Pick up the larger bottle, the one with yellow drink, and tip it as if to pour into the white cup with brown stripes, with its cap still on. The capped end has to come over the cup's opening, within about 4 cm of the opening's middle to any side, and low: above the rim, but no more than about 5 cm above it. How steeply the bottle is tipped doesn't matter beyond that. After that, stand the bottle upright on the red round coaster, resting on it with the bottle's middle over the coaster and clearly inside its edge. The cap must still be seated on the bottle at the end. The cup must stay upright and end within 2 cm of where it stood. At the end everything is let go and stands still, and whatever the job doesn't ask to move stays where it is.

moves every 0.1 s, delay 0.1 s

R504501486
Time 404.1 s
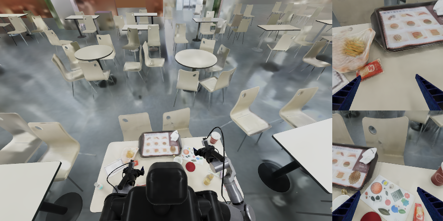C548 R570754381474557578595500532104e604729266 L439788350510558581599498489103e431744229

R508502471
R511503465499501500500
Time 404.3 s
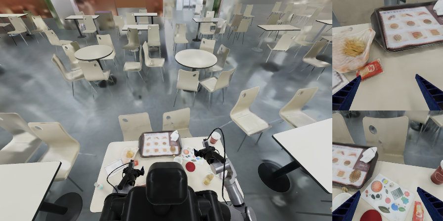C548 R571754375474557578595500532104e604728260 L439788350510558581599498489103e431744229

R507502479
R507502479
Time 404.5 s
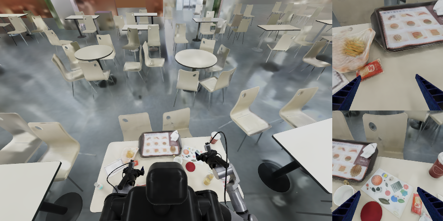C548 R573755370474558578595500531104e604727254 L439788350510558581599498489103e431744229

R509502471500501500500
R511505465
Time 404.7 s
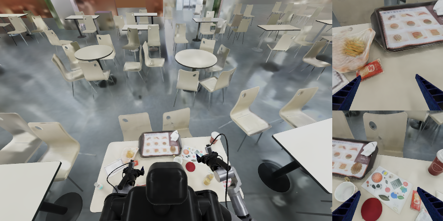C548 R575755364475557578595500531104e603725248 L439788350510558581599498489103e431744229

R507503478
R508503478499501500500
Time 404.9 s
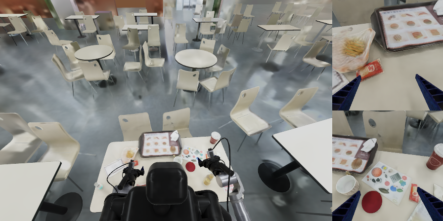C548 R577756359475558578595500531104e602724241 L439788350510558581599498489103e431744229

R509503471
R511506466499502499500
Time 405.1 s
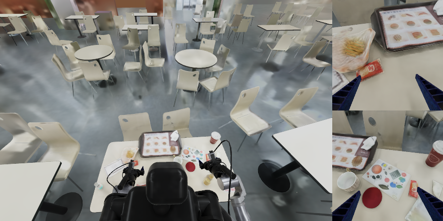C548 R578757353475558578595500531104e600721235 L439788350510558581599498489103e431744229

R508504479
R506504479
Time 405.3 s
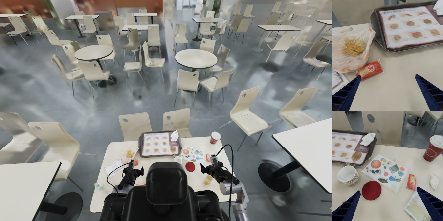C548 R580758348477559578596500529104e597719229 L439788350510558581599498489103e431744229

R508504471
R512507465498502500500
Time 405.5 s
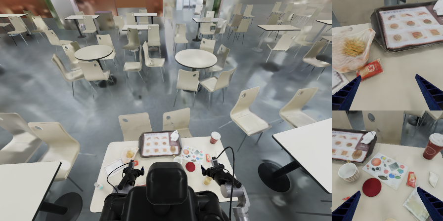C548 R581758342476558578595500530104e594716223 L439788350510558581599498489103e431744229

R509505478
R508505479
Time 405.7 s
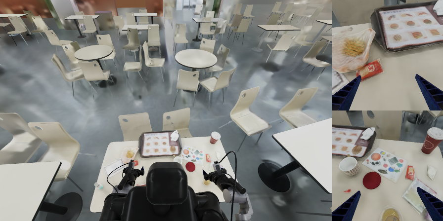C548 R584760337477559577596500528104e591713218 L439788350510558581599498489103e431744229

R509506471
R512508468
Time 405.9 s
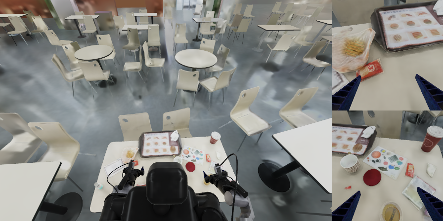C548 R585761331476559577596500529104e587710214 L439788350510558581599498489103e431744229

R509506479
R508505483499502500500
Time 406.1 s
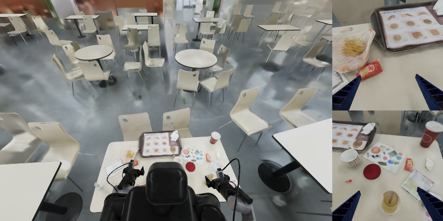C548 R587762326477559577596500529104e584708211 L439788350510558581599498489103e431744229

R507505482
R506505483
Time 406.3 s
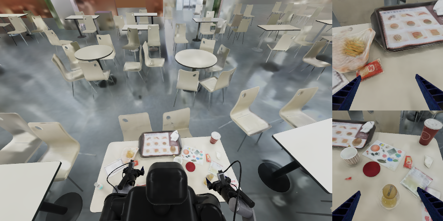C548 R588763323477559577596500528104e581707209 L439788350510558581599498489103e431744229

R505504486
R504503489
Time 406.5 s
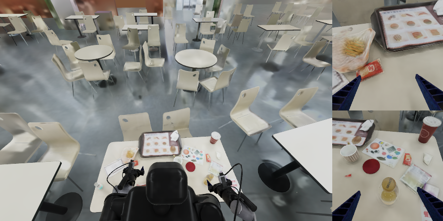C548 R589763320478559577596500528104e579706207 L439788350510558581599498489103e431744229

R504503491
R503503492
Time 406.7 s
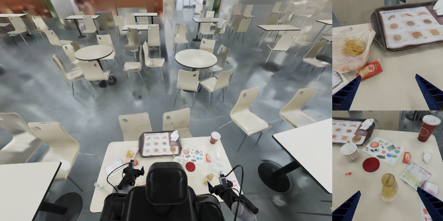C548 R589764319478559577596500528104e577706207 L439788350510558581599498489103e431744229

R503502493499501500500
R503502493
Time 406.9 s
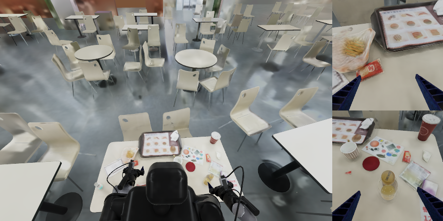C548 R590764317478560577596500527104e576705206 L439788350510558581599498489103e431744229

R502502493e491504498
R502502494e491505499
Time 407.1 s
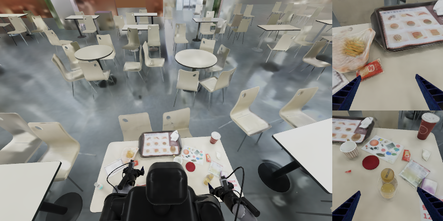C548 R590765316478560577596500527104e575706206 L439788350510558581599498489103e431744229

R502500498
hold
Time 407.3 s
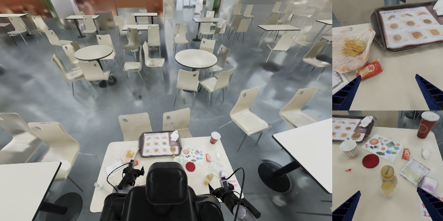C548 R591765315478560577596500527104e574706205 L439788350510558581599498489103e431744229

hold
hold
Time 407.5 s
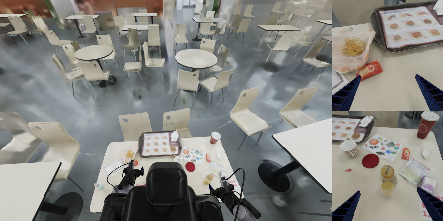C548 R591765315478560577596500527104e574707206 L439788350510558581599498489103e431744229

R498513507
R496526514
R493531517
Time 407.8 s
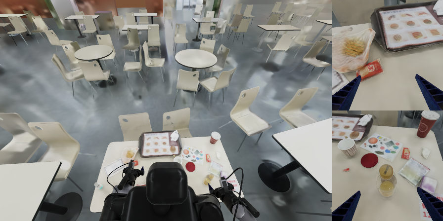C548 R590770318479560577596499527104e575710207 L439788350510558581599498489103e431744229

R493531516
R493531516
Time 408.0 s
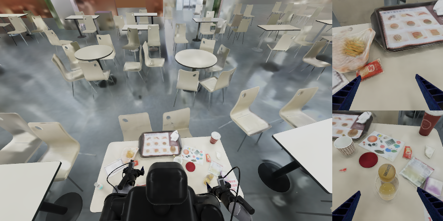C548 R589777321479560577596499527104e576715210 L439788350510558581599498489103e431744229

R494531517
R494531518500501501484
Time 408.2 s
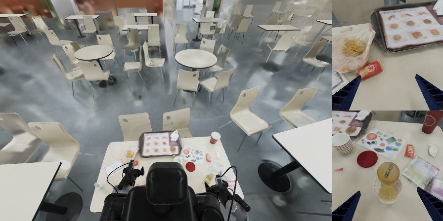C548 R588783324479560577596500527104e576720213 L439788350510558581599498489103e431744229

R494528517500501501484
R495517511500500501492e511505509
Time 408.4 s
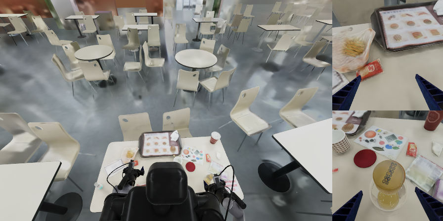C548 R587789328479560577596500526089e577723216 L439788350510558581599498489103e431744229

R498506505500500500460e511497503
R499503500500500500460
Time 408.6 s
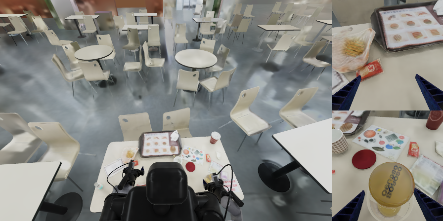C548 R586791329479560577596500526074e578724217 L439788350510558581599498489103e431744229

R499501499500500500460
R500501499500500500460
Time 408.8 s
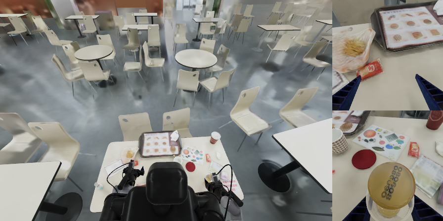C548 R586791329479560577596500526055e579723217 L439788350510558581599498489103e431744229

R500501499500500500460
R500501499499500500460
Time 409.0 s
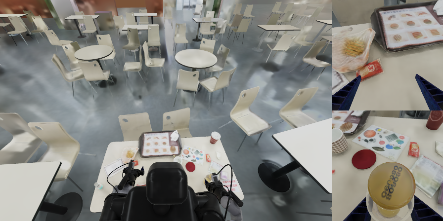C548 R586791329479560577596500527055e579723217 L439788350510558581599498489103e431744229

R500501499499500500460
R499493499
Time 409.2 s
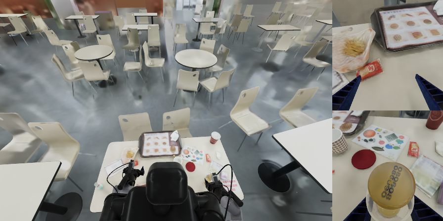C548 R587791329479560577597500526055e579723217 L439788350510558581599498489103e431744229

R499485499
R501473501
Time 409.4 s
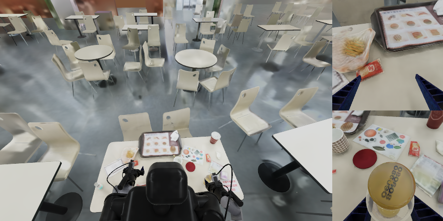C548 R586788329479561577596501526055e579722216 L439788350510558581599498489103e431744229

R501466501
R501477501e508487495
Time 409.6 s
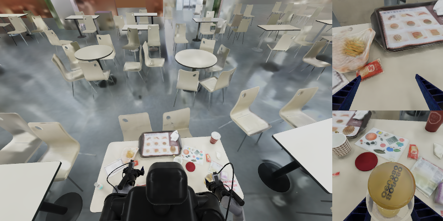C548 R586782329479561577597501526055e581719215 L439788350510558581599498489103e431744229

R501492501e506493498
hold
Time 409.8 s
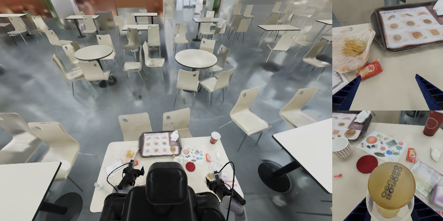C548 R586780329479561577596500527055e582718215 L439788350510558581599498489103e431744229

R500499502
R500499502
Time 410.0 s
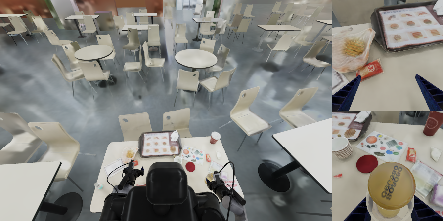C548 R586780329479561577596500527055e582718215 L439788350510558581599498489103e431744229

R500498502
hold
hold
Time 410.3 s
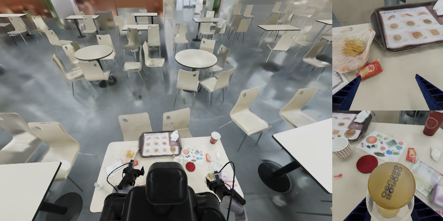C548 R586780329479561577596500527055e582718215 L439788350510558581599498489103e431744229

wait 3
R499496504500497493490
R498493509500494485490
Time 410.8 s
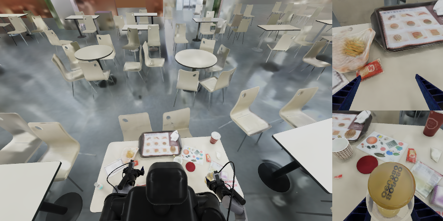C548 R587779330481562576596495528055e582718215 L439788350510558581599498489103e431744229

R491492513500492483490
R488494515499492483490
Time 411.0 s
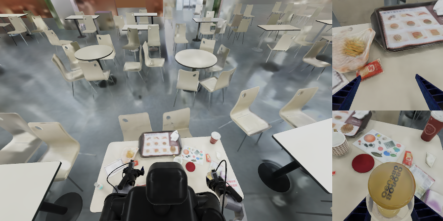C548 R586778332486564575593482533055e582720216 L439788350510558581599498489103e431744229

R484495518499492484490
R482495520500492484490
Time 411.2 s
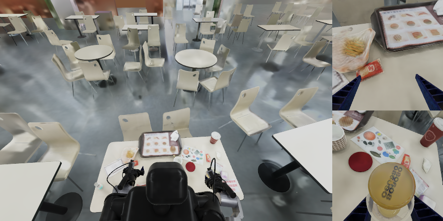C548 R584777336490566574587470538055e581724219 L439788350510558581599498489103e431744229

R480497521500492484490
R478499522500492484490
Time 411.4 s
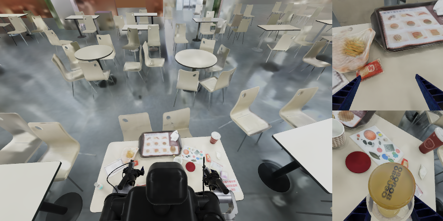C548 R581777340495567574580459543055e580729223 L439788350510558581599498489103e431744229

R476501524500492484490
R475502525499492484490
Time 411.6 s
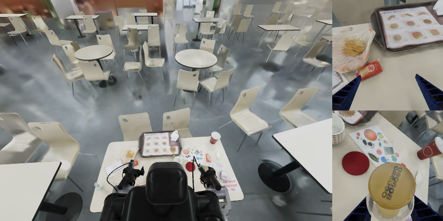C548 R577777344500567574572449547055e577735229 L439788350510558581599498489103e431744229

R473503525499492485490
R473504525499491484490e496519533
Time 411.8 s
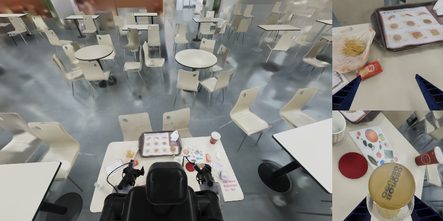C548 R572777350505567574562440551055e575740235 L439788350510558581599498489103e431744229

R473507525499491484490e499516534
R473507525499492484490
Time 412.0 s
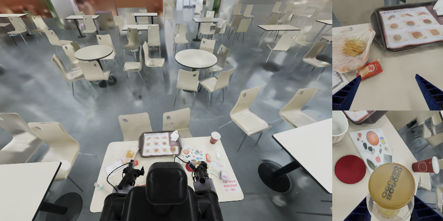C548 R568777355509566574551433554055e574744242 L439788350510558581599498489103e431744229

R473509524498492484490
R473510524498492483490
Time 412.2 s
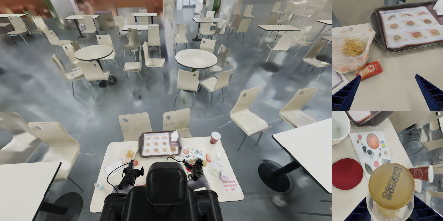C548 R563779360513565575539427557055e571747249 L439788350510558581599498489103e431744229

R475510522499492483490e500508534
R475511521498492484490e504505535
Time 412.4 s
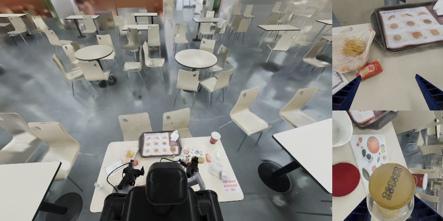C548 R557780365518563575526423558055e570749256 L439788350510558581599498489103e431744229

R479511520498492482490
R479511518499492483490
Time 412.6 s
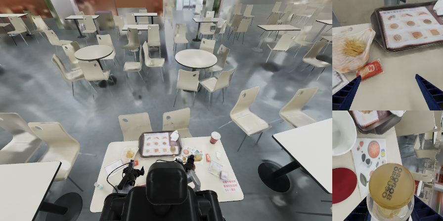C548 R553782370522561576513421560055e569750262 L439788350510558581599498489103e431744229

R487509509499495490490
R490508508498495490490e504499519
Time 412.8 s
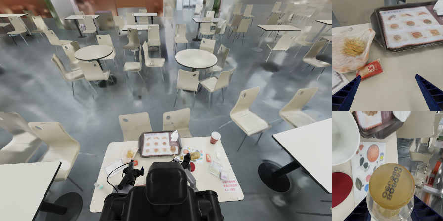C548 R550784372524559577504420560055e568751266 L439788350510558581599498489103e431744229

R490508510499494487490e505499523
R490506509500495489490
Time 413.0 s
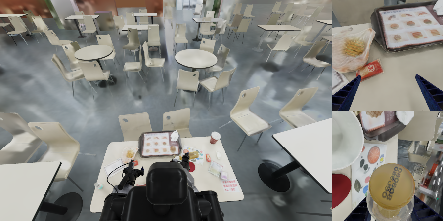C548 R548785374526557578494420560055e568750270 L439788350510558581599498489103e431744229

R493508505499496490490
R494507504499496489490
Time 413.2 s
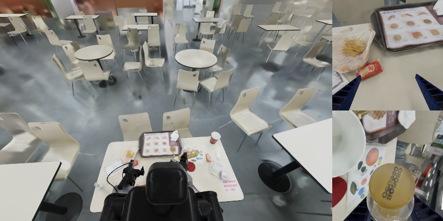C548 R547786376528555579486421560055e568750272 L439788350510558581599498489103e431744229

R494507504499496490490e501498514
R495506503499497493490e503498514
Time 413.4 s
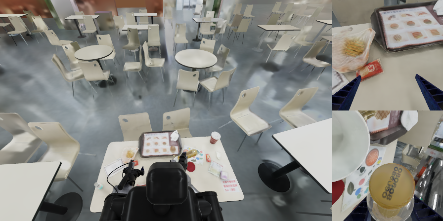C548 R546788376529553579479422560055e568750275 L439788350510558581599498489103e431744229

R497505502499496492490
R498506501499496490490
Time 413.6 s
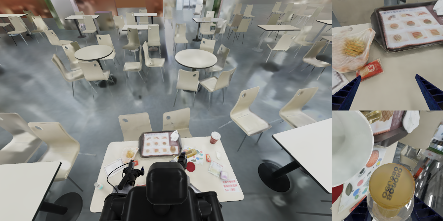C548 R545788377530552580474424559055e568750277 L439788350510558581599498489103e431744229

R499507501499496490490
R498507501499496491490
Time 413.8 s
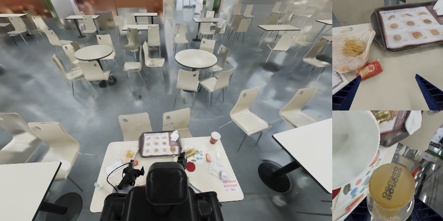C548 R545789377532550581466426558055e568750278 L439788350510558581599498489103e431744229

R498504500499498495490
Re502499505
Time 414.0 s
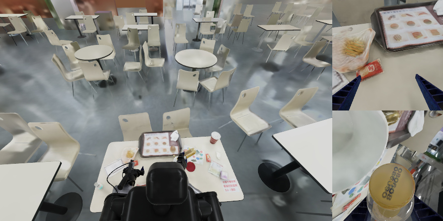C548 R545790378532549581462428558055e568750278 L439788350510558581599498489103e431744229

Re502499504
hold
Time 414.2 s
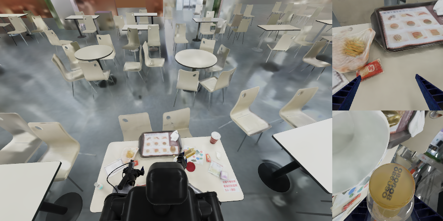C548 R544790378532549581462428558055e568750279 L439788350510558581599498489103e431744229

hold
hold
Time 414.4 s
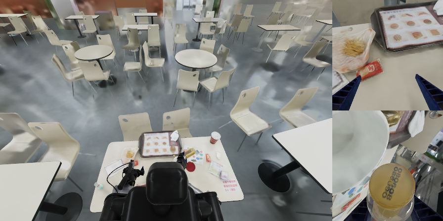C548 R544790378532549581462428558055e568749279 L439788350510558581599498489103e431744229

R500497499499503507490
R500493498499505515490
R502489498500506518490
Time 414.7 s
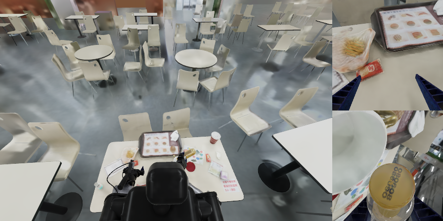C548 R544789377529553579472425560055e569749278 L439788350510558581599498489103e431744229

R504490497499506518490
R504490497499506518490
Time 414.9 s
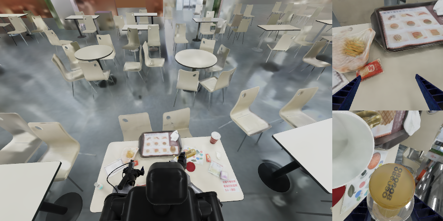C548 R544788376525558577485423563055e570749277 L439788350510558581599498489103e431744229

R504489496499507518490
R505490494499507518490e511497495
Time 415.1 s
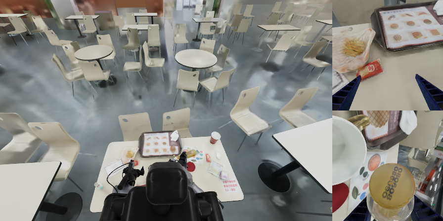C548 R545786376521563575498423564055e571749276 L439788350510558581599498489103e431744229

R505489494500506518490e513497494
R507489494499506517490
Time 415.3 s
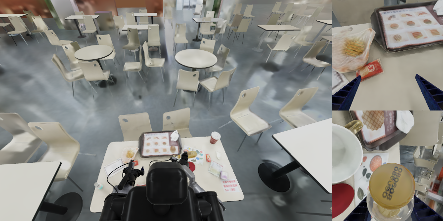C548 R546784374515566574511425565055e573749275 L439788350510558581599498489103e431744229

R506490493499506518490
R507491493500506518490
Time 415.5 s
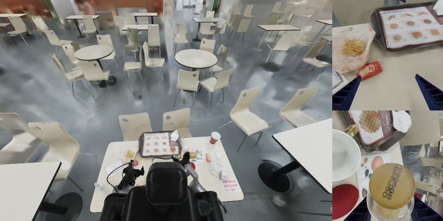C548 R547782373509569572524428565055e575748272 L439788350510558581599498489103e431744229

R507492493499506517490
R507492492499507517490
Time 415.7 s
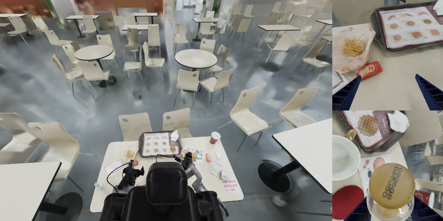C548 R547781371503571571536433565055e577748270 L439788350510558581599498489103e431744229

R508492492499507518490
R508494492499506518490
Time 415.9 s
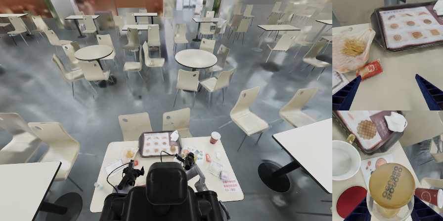C548 R548780369496572570548440564055e578747267 L439788350510558581599498489103e431744229

R509494493500507517490
R507496492499507517490
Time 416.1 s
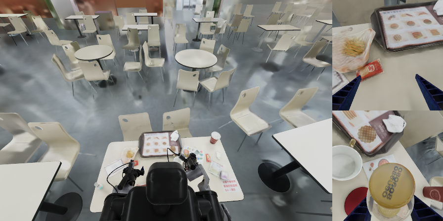C548 R550779367490571569558448562055e580747264 L439788350510558581599498489103e431744229

R507497492499506517490
R508498493500506517490
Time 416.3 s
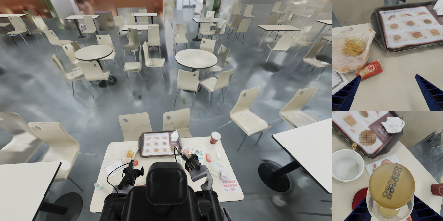C548 R550778366483571569567457560055e580746260 L439788350510558581599498489103e431744229

R508500493499507517490
R508503493498507517490
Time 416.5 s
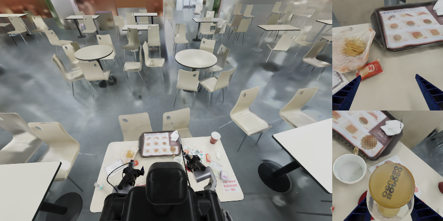C548 R551778364477569569575467558055e581745256 L439788350510558581599498489103e431744229

R507505494499507518490
R507507494499507518490
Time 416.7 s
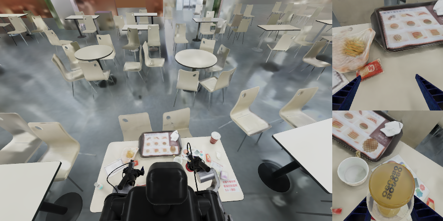C548 R552779363471566569581478554055e582744253 L439788350510558581599498489103e431744229

R507509494498506517490e504494485
R506513496499505512490
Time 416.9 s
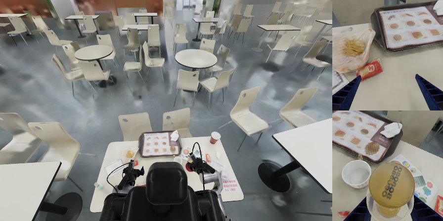C548 R553780362465563570585491551055e582743250 L439788350510558581599498489103e431744229

R506515497499503507490
R502514497499502506490
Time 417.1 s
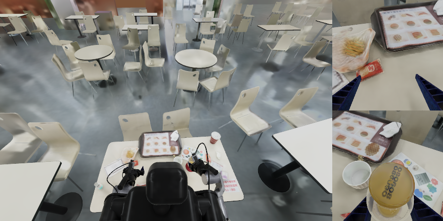C548 R553783361463561570587496549055e582743248 L439788350510558581599498489103e431744229

R503511498500502504490
R502509498499502503490
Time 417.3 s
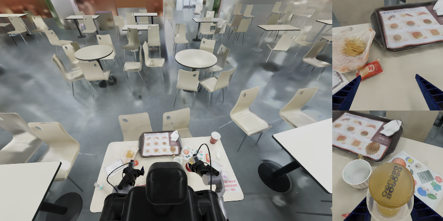C548 R554786361462560570588498548055e582743247 L439788350510558581599498489103e431744229

R501505499
R500503500
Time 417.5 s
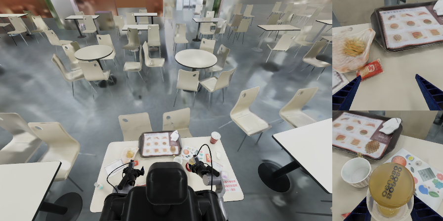C548 R555787360463561570588499548055e581743247 L439788350510558581599498489103e431744229

R499504500
R499506500
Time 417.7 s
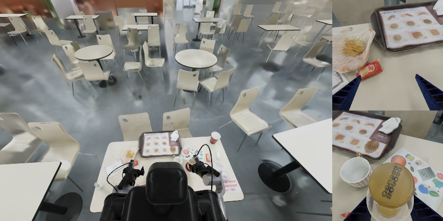C548 R555788361463561570588499547055e581743247 L439788350510558581599498489103e431744229

R499505500
R499504500
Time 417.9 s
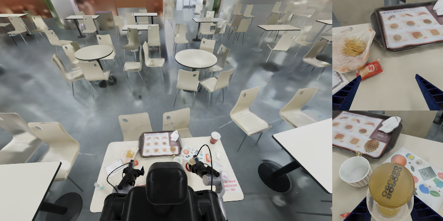C548 R555789361463561570588500547055e581743247 L439788350510558581599498489103e431744229

R499503500
R499503500
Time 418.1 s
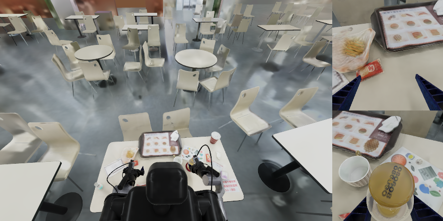C548 R555789361463560570588499547055e581743247 L439788350510558581599498489103e431744229

R499503499
R499503499
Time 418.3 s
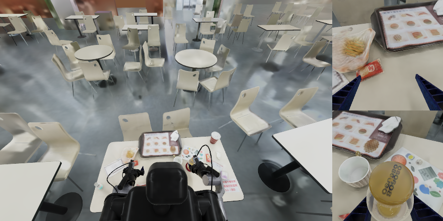C548 R555789361462560571588499547055e581743247 L439788350510558581599498489103e431744229

R499503499
R499503499
R499503499
R499503498
R499503498
R499503498500500501534
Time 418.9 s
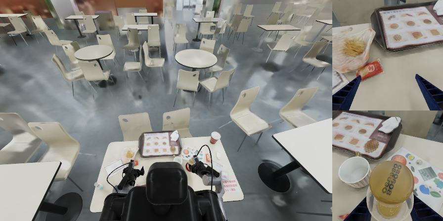C548 R555789361462560571588499547055e581743247 L439788350510558581599498489103e431744229

R499503498500500501534
R500502498499500500527
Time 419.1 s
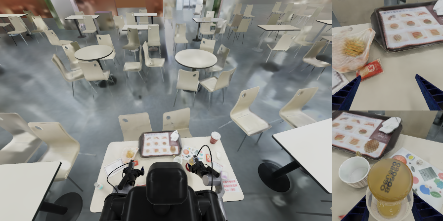C548 R554790360462560570588500547081e580743246 L439788350510558581599498489103e431744229

R500499500500500500507
hold
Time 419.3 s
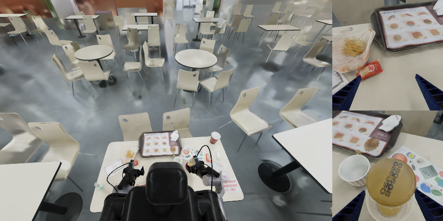C548 R554790360462560570588500547088e580743246 L439788350510558581599498489103e431744229

hold
hold
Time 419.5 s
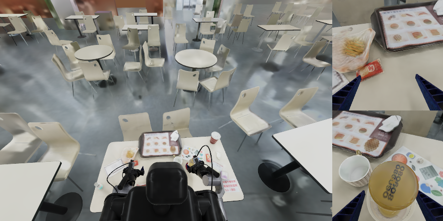C548 R554790360462560570588500547088e580743246 L439788350510558581599498489103e431744229

R506489489500500500516
R511479478500500500516
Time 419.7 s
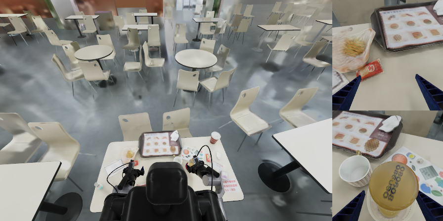C548 R555788359462560570588500548095e581742244 L439788350510558581599498489103e431744229

R515475474500500499508
R514473475
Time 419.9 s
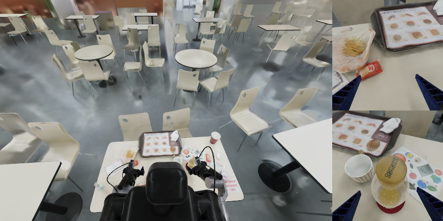C548 R558783354462560570588500548103e584738240 L439788350510558581599498489103e431744229

R513471477
R513470478
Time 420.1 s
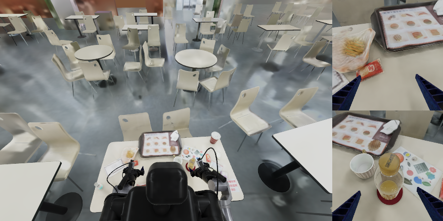C548 R560777349462560570588500548103e586734235 L439788350510558581599498489103e431744229

R508482487
R504495496
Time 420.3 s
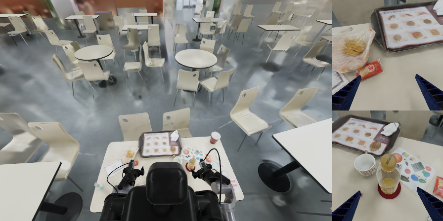C548 R562772346462560571588500548103e587732232 L439788350510558581599498489103e431744229

hold
hold
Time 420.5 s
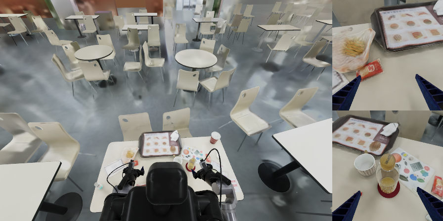C548 R562772346462560571588500548103e587731232 L439788350510558581599498489103e431744229

hold
hold
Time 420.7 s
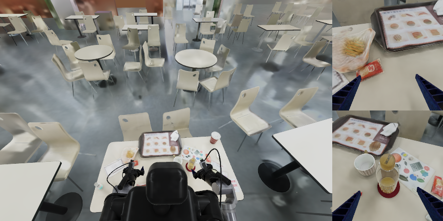C548 R562772346462560571588500548103e587731232 L439788350510558581599498489103e431744229

hold
hold
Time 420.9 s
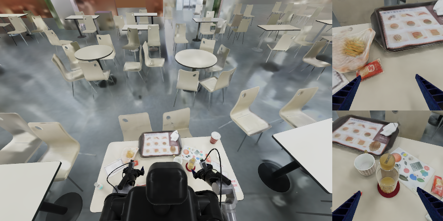C548 R562772346462560570588500548103e587731232 L439788350510558581599498489103e431744229

hold
hold
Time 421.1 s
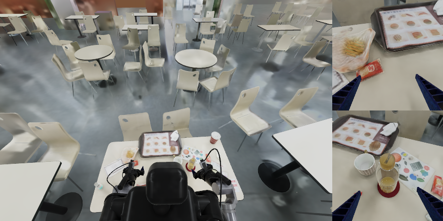C548 R562772346462560570588500548103e587731232 L439788350510558581599498489103e431744229

hold
hold
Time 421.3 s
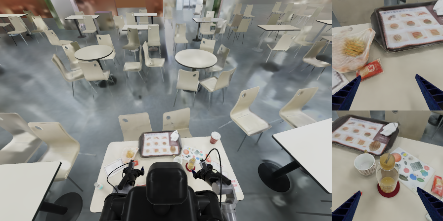C548 R563772346462560570588500548103e587731232 L439788350510558581599498489103e431744229

hold
hold
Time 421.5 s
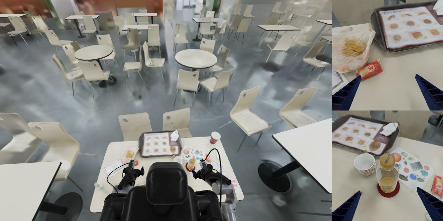C548 R563772346462560570588500548103e587731232 L439788350510558581599498489103e431744229

done
